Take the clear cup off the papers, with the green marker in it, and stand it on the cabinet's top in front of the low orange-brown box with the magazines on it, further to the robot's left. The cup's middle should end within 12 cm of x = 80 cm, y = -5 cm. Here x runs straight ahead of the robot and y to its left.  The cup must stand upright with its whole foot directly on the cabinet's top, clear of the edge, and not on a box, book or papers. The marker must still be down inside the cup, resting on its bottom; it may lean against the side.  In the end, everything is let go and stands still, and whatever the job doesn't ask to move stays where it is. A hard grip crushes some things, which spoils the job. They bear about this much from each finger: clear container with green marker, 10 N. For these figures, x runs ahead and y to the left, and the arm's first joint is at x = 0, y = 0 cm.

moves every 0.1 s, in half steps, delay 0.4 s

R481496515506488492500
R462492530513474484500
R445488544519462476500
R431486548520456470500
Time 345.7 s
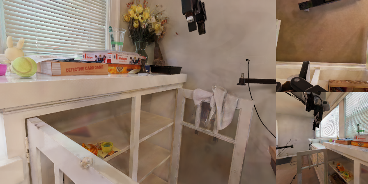C511 R546479383522597492440507421089e632398327

R428486551521456466500
R428484554521456466500
R432482556521456466500
R434478556519456467500
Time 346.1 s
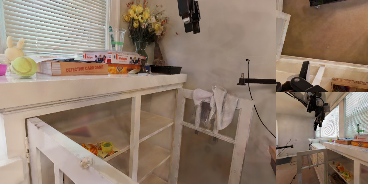C511 R542478387528596501450516415089e628399329

R435478555519456467500
R437476556521456468500
R437478554521456466500
R438478552521458466500
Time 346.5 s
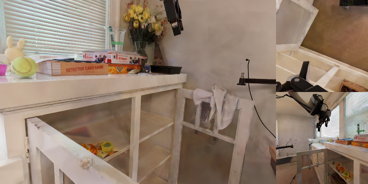C511 R533478394539590520473532409089e615401333

R438478552521458466500
R440480553521458466500
R443480552521458468500
R444480550521458468500
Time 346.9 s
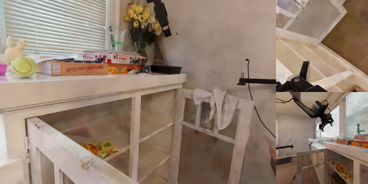C511 R524476402545580539499544410089e605405336

R441480551522456469500
R438482552521456470500
R438484552521454470500
R441486551521454470500
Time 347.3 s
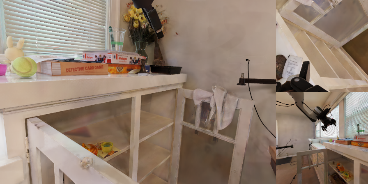C511 R517475410547567557525552418089e597409337

R445488551521454470500
R449492548521454470500
R454492548522454469500
R457494550522454469500
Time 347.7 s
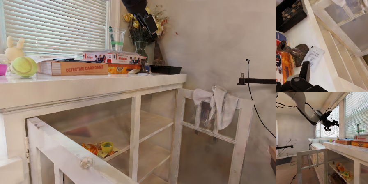C511 R509473417542553574549555433089e593411337

R460494549522454469500
R461494547522454469500
R463494547521454468500
R465496547520454470500
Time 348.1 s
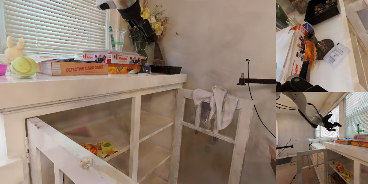C511 R500472425530539587570553452089e592413337

R468496547520454470500
R470494547520454470500
R473494545520454470500
R476494544521454468500
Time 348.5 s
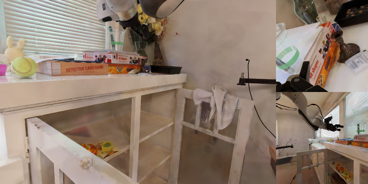C511 R493472433515525596586545475089e592413338

R477494542521454468500
R479494541520456470500
R490494524512468477500
R492494521511472479500
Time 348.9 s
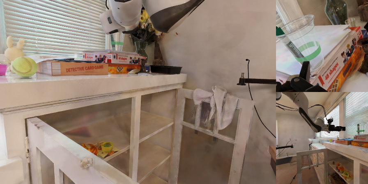C511 R487472441495513599594534500089e593413341

R490492515512472481500
R487492516512472481500
R496494512507480486500
R499496511505482489500
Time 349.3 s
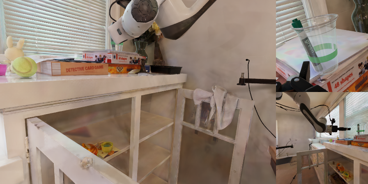C511 R483472448477505597596520522089e594413343

R497496510504484491500
R496496509507482490500
R496496513506482492500
R495496515506482492500
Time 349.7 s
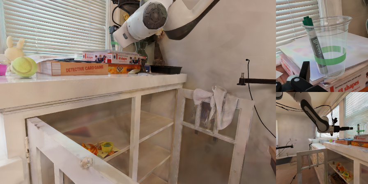C511 R480472451466502594594509533089e595413345

R496498513503484495500
R496498509501490498500
R496496504500494500500
R493494501
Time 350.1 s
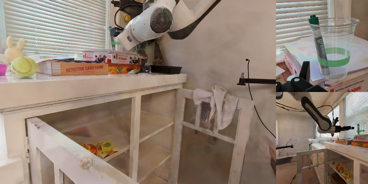C511 R479472453459500591591502541089e595413346

R494494499
R494494499
R495494502
R496496503
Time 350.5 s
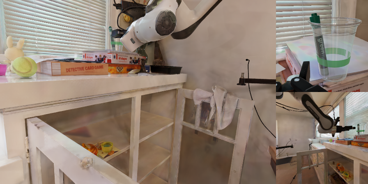C511 R479472454456500590590498544089e596413347

hold
hold
hold
hold
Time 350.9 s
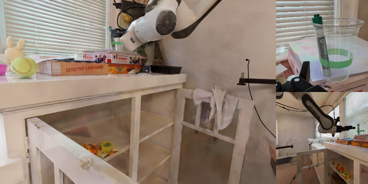C511 R479472454455500589589499545089e596413347

hold
R493510514
R485518530
R475528550
R465534565
R461530574
R456522574
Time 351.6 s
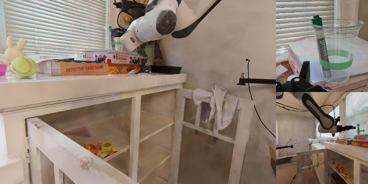C511 R478472455454500589589500546089e595414347

R465512556
R466506550
R470502543
R475500537
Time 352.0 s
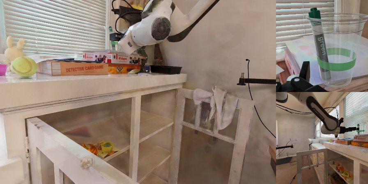C511 R475475462454500589589499546089e591418351

R478502536
R481502533
R483504530
R486504529
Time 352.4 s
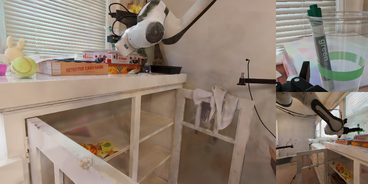C511 R471476469454500589589500546089e587424355

R487504527
R489504526
R489504526
R492504521
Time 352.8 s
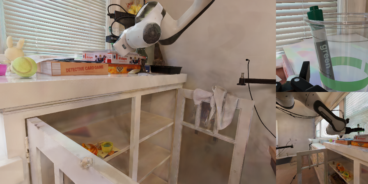C511 R469476473453500588588501547089e585427357

R495504515
R496504512
R500502509
R501502507
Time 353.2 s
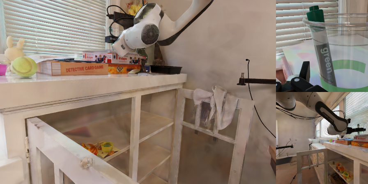C511 R467476475453499588588501547089e583429359

R502502505
hold
hold
hold
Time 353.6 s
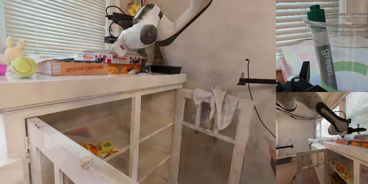C511 R467476476454499589589500546089e583430360

hold
hold
hold
hold
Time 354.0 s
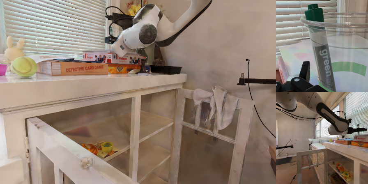C511 R467477477454500589589499546089e583431360

hold
R501492498500500500495
R501486498500500500495
R501478498500500500495
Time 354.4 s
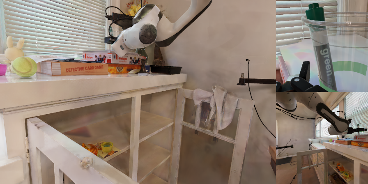C511 R467477477454500589589499546089e583431360

R501470498
R504466497
R504464497
R506464496
R506466496
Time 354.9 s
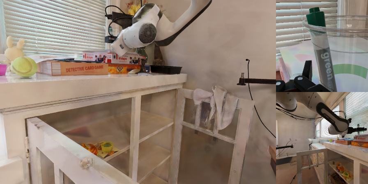C511 R466475477454500589589499546084e583431360

R507466495
R507464495
R507462495
R507458495
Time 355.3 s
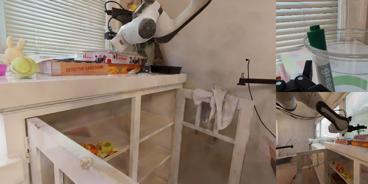C511 R466471477454500589589500546083e583430360

R506466496
R506476496
R506488496
R506494496
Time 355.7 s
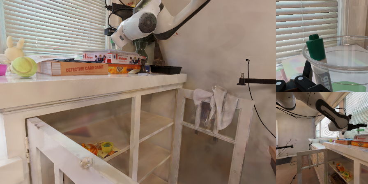C511 R466466477454500589589500546083e584429360

R506496496
R506496496
R508496497
R508498497
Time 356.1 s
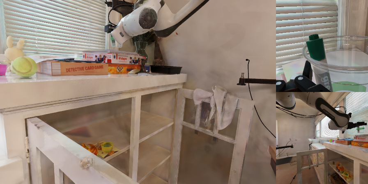C511 R466463477454500589589500546083e585428360

R507500499
R507502499
R505504498
R504504497
hold
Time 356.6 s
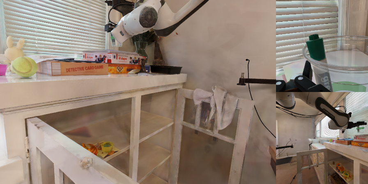C511 R466462477454500589589500546083e585428359

hold
hold
hold
hold
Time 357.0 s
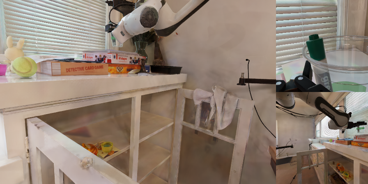C511 R467463477454500589589499546083e586427359

R496498487501498503500
R495496475
R491496451501494503500
R491492433501494503500
R491492415501492503500
R491488406503492504500
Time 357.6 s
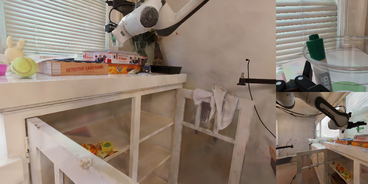C511 R467463476454501589589499546083e586427359

R494490414504492504500
R494492414504492504500
R491496411504492506500
R490496417504492506500
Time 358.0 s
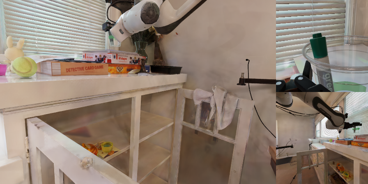C511 R465464469451503587587499549083e587424356

R486500412504492506500
R483504409504492506500
R484504416504492506500
R481514417505492507500
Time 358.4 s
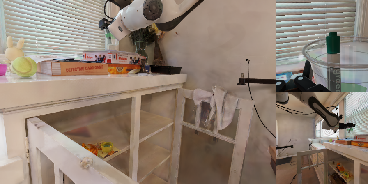C511 R462464454447503585585498553083e589418350

R478524418504490509500
R478526427504490509500
R478540436503490508500
R479550443503490508500
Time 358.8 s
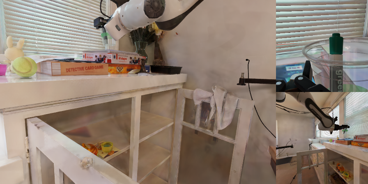C511 R460466443444504583583498556083e591416346

R479550452504492509500
R479562462504490509500
R477574471504490509500
R476568481504490509500
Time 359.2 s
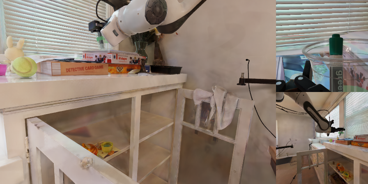C511 R457473430441504580580498560083e591415343

R477568488503492508500
R475566492503492508500
R474556494504494511500
R476548495504496511500
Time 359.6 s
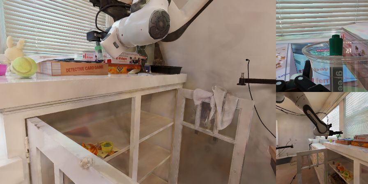C511 R457483424438504578578498562083e589416342

R476542495504496511500
R476536495502496510500
R477534497502496510500
R477534497502496510500
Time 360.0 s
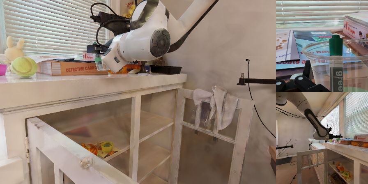C511 R457493424436504577577497564083e585419343

R479532496502494510506
R484530496504494509506
R493522487504494509505
R503516481502496510500
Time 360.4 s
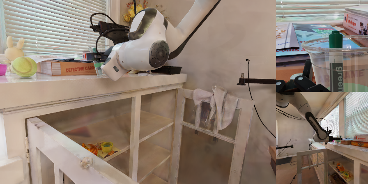C511 R457499423437504577577498564083e583421344

R513506464502496510500
R523498449502496510500
R536484433502496510500
R544472426500496509500
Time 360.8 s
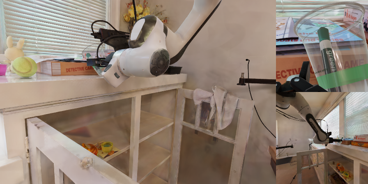C511 R458504423436503577577497564089e581423344

R540468437500496509500
R538464447500498509500
R532462458500498509500
R527464464500500509500
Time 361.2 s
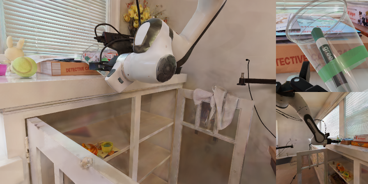C511 R462506417436502577577497564089e583421342

R521468468500500509500
R513472473500500509500
R512466472501498507500
R512458472501498507500
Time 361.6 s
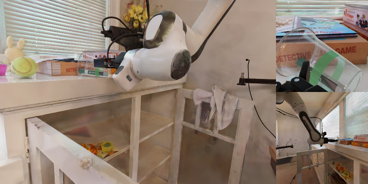C511 R468503410435502576576497565089e588416339

R506462479501500507500
R500470482501500507500
R496478487502500505500
R491486491
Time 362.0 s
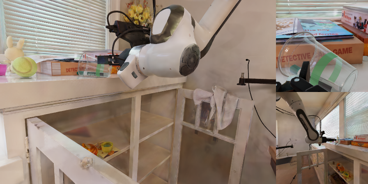C511 R471501407435503576576498565089e592413337

R488488492
R487488494
R487488494
R490492497
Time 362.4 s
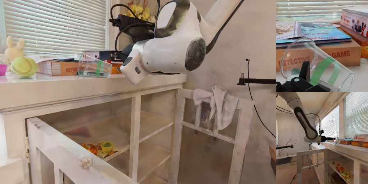C511 R473498405435502576576499565089e595411336

R492496503
R496498504
R495500506
R495500506
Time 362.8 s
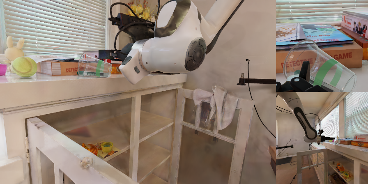C511 R472497404435501576576499565089e595410336

R496502504
R497504505
R496506503
R497506501
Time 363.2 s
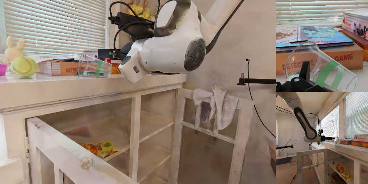C511 R472496404435500576576500565089e595410336

R496506500
R496506500
R497504501
hold
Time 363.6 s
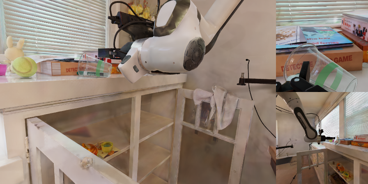C511 R472496405435500576576500565089e594411336

hold
hold
hold
R504486497485506504500
R505472498471512508500
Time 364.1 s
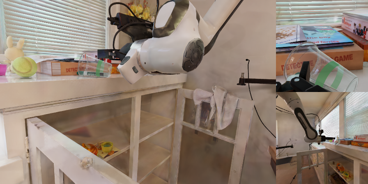C511 R472496405435500576576500565089e594411336

R506458496459516511500
R509446496456518512500
R513444497453520513500
R514450498453520513500
R513458500452520512500
R513464502452520512500
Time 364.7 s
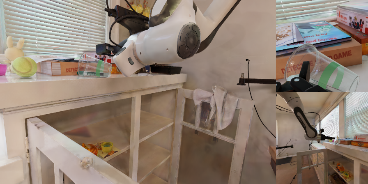C511 R471495405440508580580511559089e596410336

R510470503453520510500
R510472503454520511500
R507476504454518511500
R505480503453518513500
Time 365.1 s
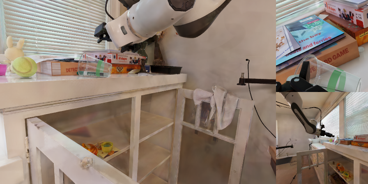C511 R472488405448525582585529545089e601407335

R504484504453520513500
R504486506453520513500
R502490505454520511500
R500492504454520511500
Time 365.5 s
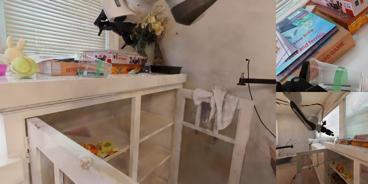C511 R472484406455542579586543526089e604406335

R499496506454520511500
R496500507454520511500
R494506508454518511500
R489510508453518513500
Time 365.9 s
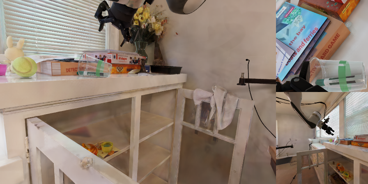C511 R472482407461558571585553504089e605405336

R487516507453520513500
R485518508453520510500
R483522507453520510500
R483524507453520508500
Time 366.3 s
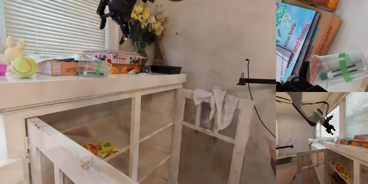C511 R472481408464572560581556481089e605406338

R486528506453520508500
R485530504453520505500
R485532504453520505500
R484534501453520505500
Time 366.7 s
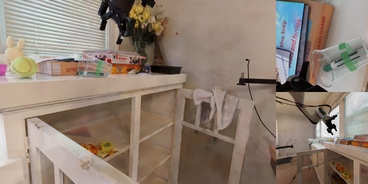C511 R471482409463582544573555459089e603407340

R482534500454520506500
R483534498458516504500
R487530496465514503500
R487528494468510502500
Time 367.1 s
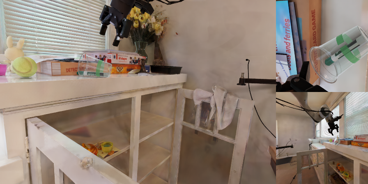C511 R468485410462588528564547439089e600410344

R488526492472508502500
R491524491472508502500
R493524492473508500500
R496520491480504499500
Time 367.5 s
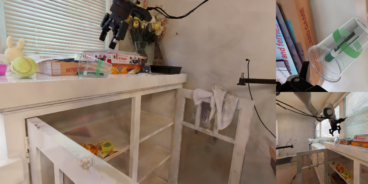C511 R466489411459590514555537425089e598413349

R497514492474530498500
R501510489465556498500
R502508487450592497500
R505508489439618496500
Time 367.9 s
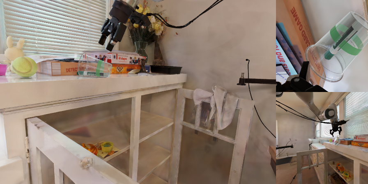C511 R464492411457590505550528418089e596415351

R505508489433632496500
R506508487430638496500
R506506487428642496500
R508506488428642496500
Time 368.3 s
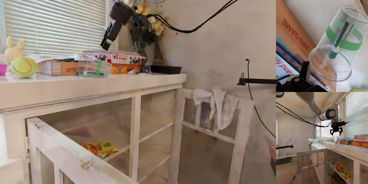C511 R464492411455589502523513404089e595415352

R508506488428644496500
R508506488428644496500
R509506487428644496500
R511504487428644496500
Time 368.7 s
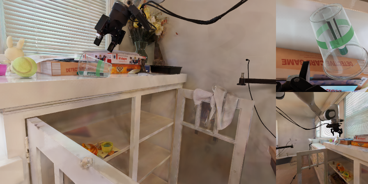C511 R463493411455589501456479412089e594416350

R511504487427644495500
R511504487427644495500
R511504487426644496500
R508506488428644497500
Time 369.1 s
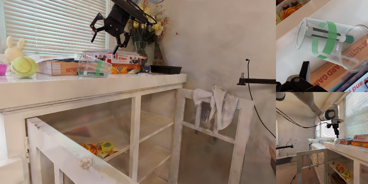C511 R463493412455589502414457474089e592416348

R508508488428644496500
R509510487427644495500
R509510487436628495500
R508508488442612496500
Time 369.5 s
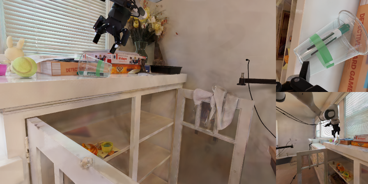C511 R463492411455589502419459543089e592415346

R507508490462574496500
R507506490476542495500
R507506490487522496500
R506506487489512495500
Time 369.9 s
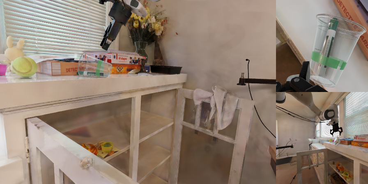C511 R463492411456590502477486596089e590415344

R506506487492508494500
R506508487494506495500
R504506491496504496500
R503504495
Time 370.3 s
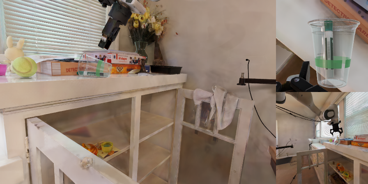C511 R464492411456590502499497600089e590416343

hold
hold
hold
hold
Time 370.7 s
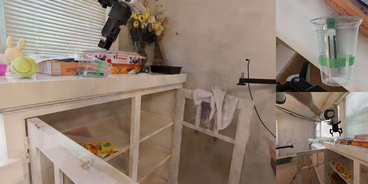C511 R464493410457590501502500600089e590416343

hold
hold
R491514500
R482528500
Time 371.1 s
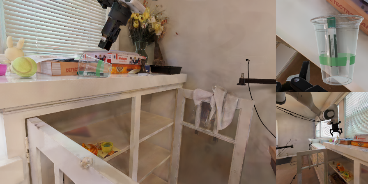C511 R464493410458591501502500600089e589416343

R473546500
R466560501
R462564504
R460562505
R466542505504498504500
R470536507504496504500
R471528508504496506500
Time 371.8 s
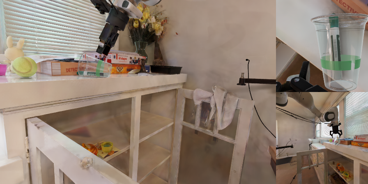C511 R462500409459591499502502600089e586419343

R474522507504496506500
R476522508504496506500
R479520510504496506500
R481518511504496506500
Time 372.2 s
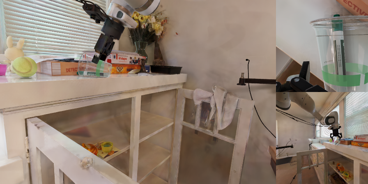C511 R459508409460592499503502600089e582423344

R484514510504496506500
R484514510504496506500
R482514509504496506500
R482514509504496506500
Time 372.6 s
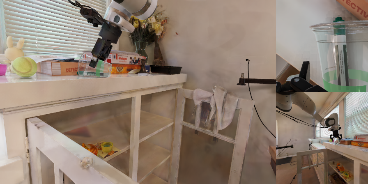C511 R457511409460592499503502600089e579425344

R487510509504496506500
R488506510504496506500
R490500511504496506500
R491498509504496506500
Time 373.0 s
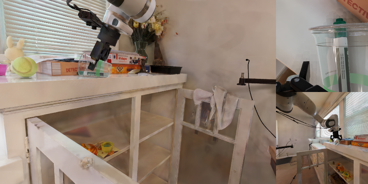C511 R456514409461592500503502600089e578427345

R491498509504496506500
R494498508504496506500
R496500507502498505500
R500500504
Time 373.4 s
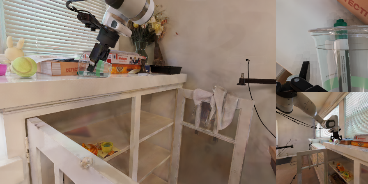C511 R455515409461592500503501600089e577428345

R502502501
hold
R502502496
R503500495
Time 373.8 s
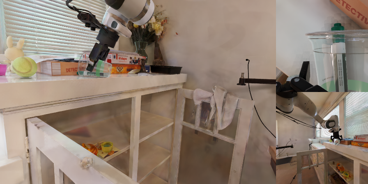C511 R454514410458591501502500600089e577428346

R504500497
R504500497
R504500497
R504500497
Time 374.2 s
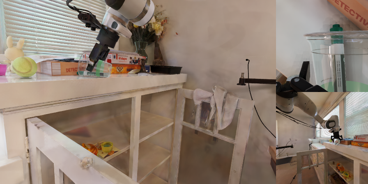C511 R454514410458591501501500600089e578428346

hold
hold
hold
R501496498
R501496498
R501498498
R503498499
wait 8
R498498499500500500495
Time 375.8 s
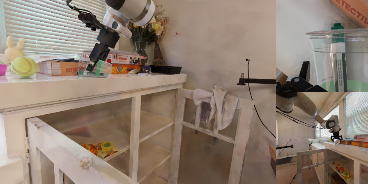C511 R454515410458591500501500600089e578428346

R497498501500500500495
R496498500500500500495
R495498502
R490500502
R488500501
R484500501
R482500500
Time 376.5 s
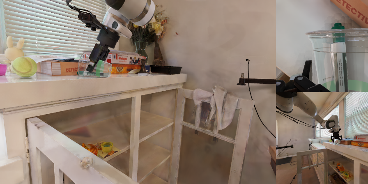C511 R454515410458591500501500600084e578427346

R481498502
R481498502
R480498504
R479500503
R479500505
R481502506
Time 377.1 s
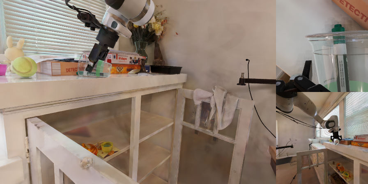C511 R453514409458591500501500600084e578427345

R483502507
R483504507
R483504507
R483504507
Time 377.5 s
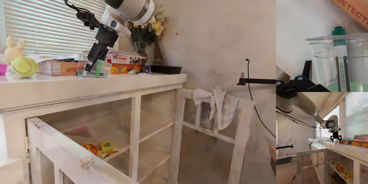C511 R453514408457591500500500600084e578428345

R485504508
R487504507
R493502505
hold
R502498501
R504496500
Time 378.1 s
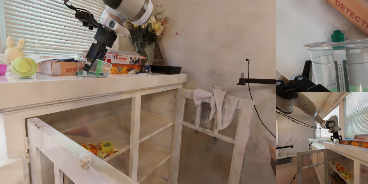C511 R451514409457590501501500600084e577429345

R506498501
R506498501
R504498500
R504498500
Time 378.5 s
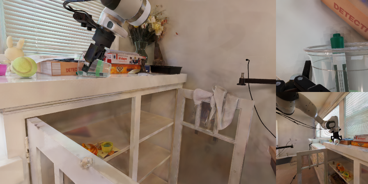C511 R450515409458591500502500600084e576430346

R504498500
R504498500
R505498498
R504498497
R504498497
R502498496
R503498495
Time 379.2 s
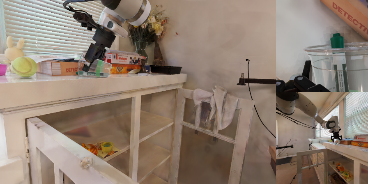C511 R450515410458591501502500600084e576430346

R503500495
R502500496
R502500496
R502500496
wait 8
R497500501
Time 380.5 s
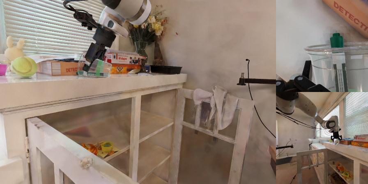C511 R451514409458591500501500600084e576430346

R494496499
R492492498502500505500
R487488498502500510500
R487484498502500519500
R487482498501500525500
R492480498500498531500
R496476500501498534500
R502474501502498537500
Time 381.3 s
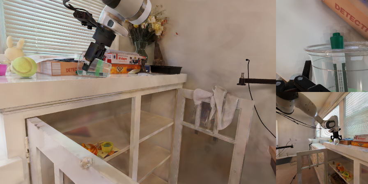C511 R450513409457590500502500600084e577429346

R504474502504498538500
R508482502504498527500
R509490504504498515500
R508496506504498509500
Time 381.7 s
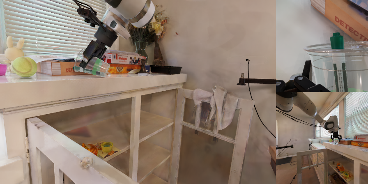C511 R448510408444583500502501600084e579426346

R505498507504500506500
R502500510504500504500
R502500510
R502500510
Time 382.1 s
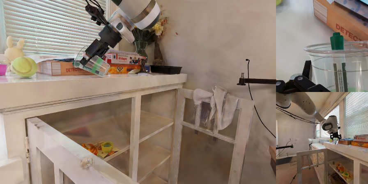C511 R448508407435576500501502600084e583423348

R501500507
R500500504
hold
hold
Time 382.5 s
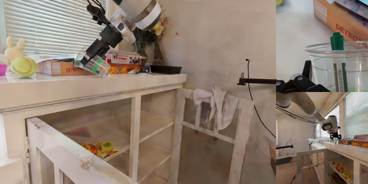C511 R448507407434575500501501600084e583423348

hold
R499494502499500506500
R496488503500500513500
R497482501499500524500
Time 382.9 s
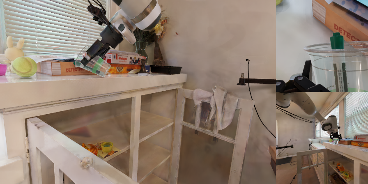C511 R448507408433574501501500600084e583423348

R498478499500500531500
R499472497500500536500
R501470498501498538500
R501466498500498540500
R500464500501498543500
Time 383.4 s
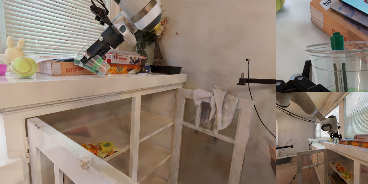C511 R447506409427569501502500600084e584423349

R499464502502498546500
R497464501502498546500
R496464500501496547500
R496464503500496549500
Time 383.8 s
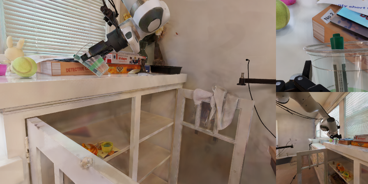C511 R447502408415553501502500600084e588422354

R498464504501496552500
R501464503501498552500
R501468503500498549500
R501472503499498547500
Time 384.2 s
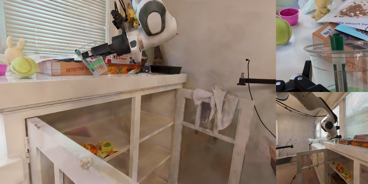C511 R447499408406533503503500600084e591421358

R498476504498498544500
R497480505500498540500
R496484507499498533500
R495488506497498528500
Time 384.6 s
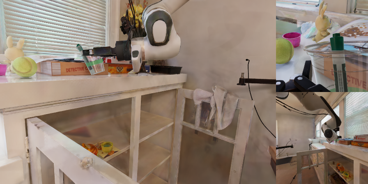C511 R448496408401510502502499600084e594422361

R495488506496498521500
R493488505497498514500
R493488505497498510500
R493488505497498510500
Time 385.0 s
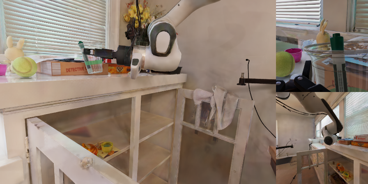C511 R449494408400494502502499600084e594424364

R495488506497498510500
R495492506496500507500
R496498507
R496500504
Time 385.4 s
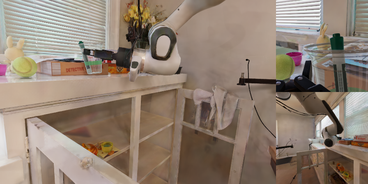C511 R448494408401490502502499600084e594425365

R494498504
R495498502
R495498502
hold
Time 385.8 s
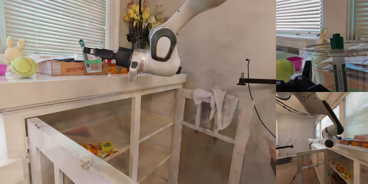C511 R448493408401487501501500600084e594425366

hold
hold
hold
hold
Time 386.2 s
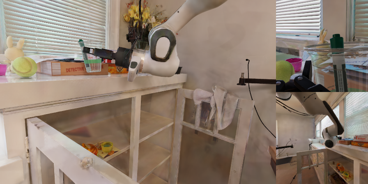C511 R448492409401486502502500600084e594426367

R500502500498500504500
R497504501498500508500
R497506501497500514500
R498508504496500518500
R500510504497500519500
R501512507498500517500
R501510507500502513500
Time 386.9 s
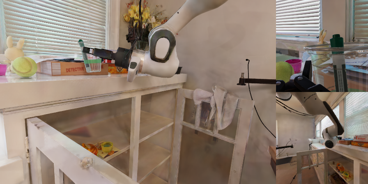C511 R448492409401484502502501600084e593427367

R501508507500502509500
R502506505
R501504503
R503502504
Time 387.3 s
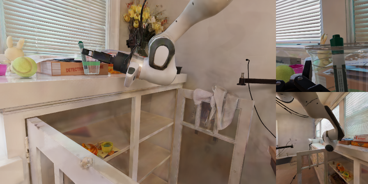C511 R447494409403477502501504600084e592430370

R504504502
R504508502
R504510502
R504512502
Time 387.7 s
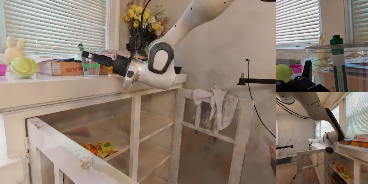C511 R447496409403475503501505600084e591432371

R504512502
R504510500504500500505
R506510501504500497505
R508512502505500489500
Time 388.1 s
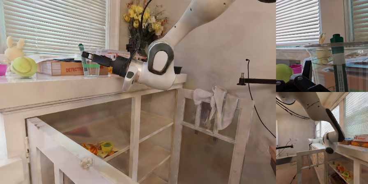C511 R447497409403475503501505600084e590433371

R511516501506498483500
R513522500508498475500
R514520498510498471500
R513512496508496475500
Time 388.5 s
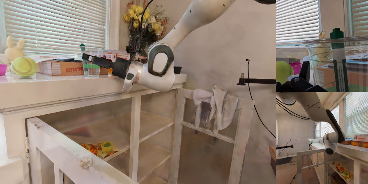C511 R447498409403475503502505600089e590433371

R515508492508496475500
R514512489506494474500
R513510487504494479500
R513506488503494486500
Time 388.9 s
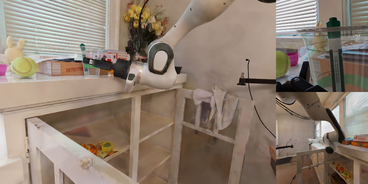C511 R447502411402483504503504600089e591432371

R513504488501496489500
R513504491500496491500
R513504491500496491500
R513502491500496491500
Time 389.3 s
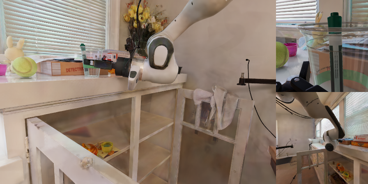C511 R448503411400491503503501600089e591430370

R512500490501496494500
R510498489
R509500491
R505502494
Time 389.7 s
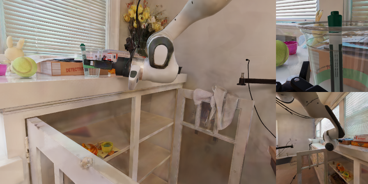C511 R448504411400492503503500600089e591430369

R504504497
hold
hold
hold
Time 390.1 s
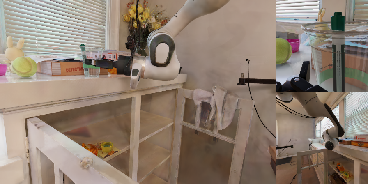C511 R449503410400495501501500600089e592428367

hold
hold
hold
hold
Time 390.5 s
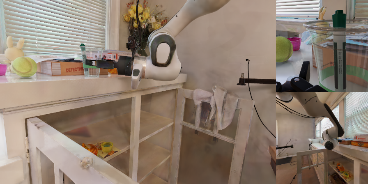C511 R450504409400495501501500600089e592428367

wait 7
R503500504500500500500
R507502504499500497500
R516504504500500496500
R525506504499500493500
R538506504500500491500
R549504500499500488500
R567496495498500490500
R581486494497500492500
R591476492498500495500
R593468488
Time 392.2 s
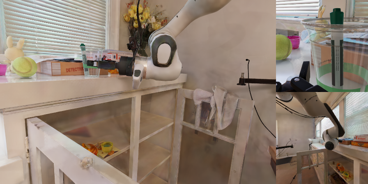C511 R451504410400496501501499600089e593427367

R582470487
R574472486
R564474483
R555476483
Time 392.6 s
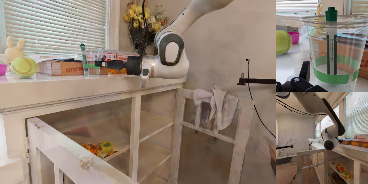C511 R459504411400499501501499600089e597423366

R550478485
R544480488
R537486489
R534488490
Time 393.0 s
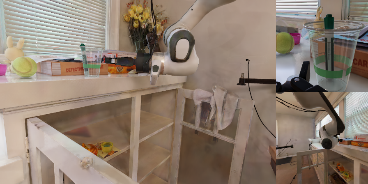C511 R467501411400499501501499600089e602418363

R534488490
R536486491
R533486492
R529488492
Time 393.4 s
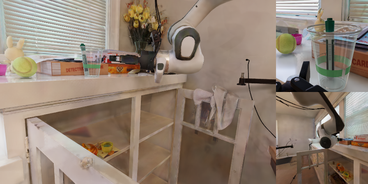C511 R471499410400499501501499600089e604415361

R524490492
R520492492
R519492494
R516492495
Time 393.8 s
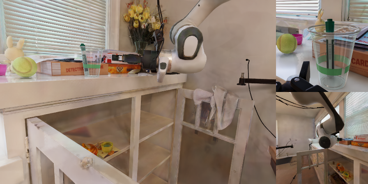C511 R473498410400499501501499600089e605414360

R511494496
R506496496
hold
hold
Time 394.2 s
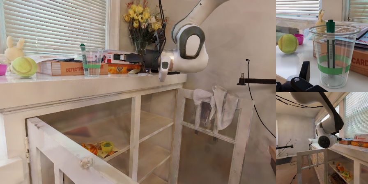C511 R475498410400499501501500600089e606413359

R496502503
R496502503
R496502503
R496502503
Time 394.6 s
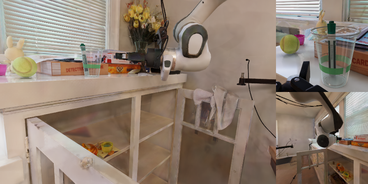C511 R476497409400500501501500600089e607412358

R496502503
R496502503
R496502503
R496502503
R496502503
R496502503
R496502503
R496502503
R496502503
R496500503
R496500503
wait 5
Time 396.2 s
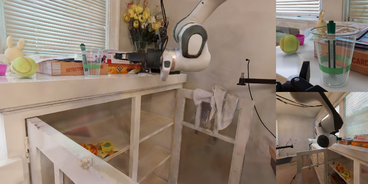C511 R476497409400500501501500600089e607412358

hold
hold
hold
hold
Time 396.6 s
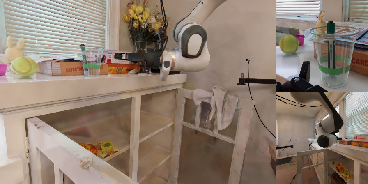C511 R476497409400499501501500600089e607412358

hold
hold
hold
hold
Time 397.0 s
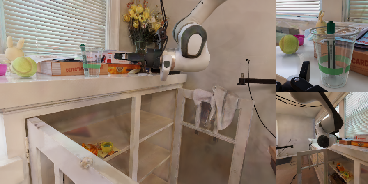C511 R476497409400499501501500600089e607412358

hold
hold
hold
hold
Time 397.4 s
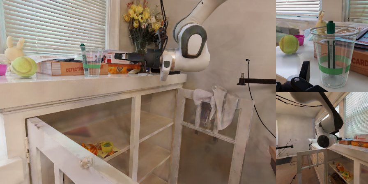C511 R476497409400499501501500600089e607412358

done
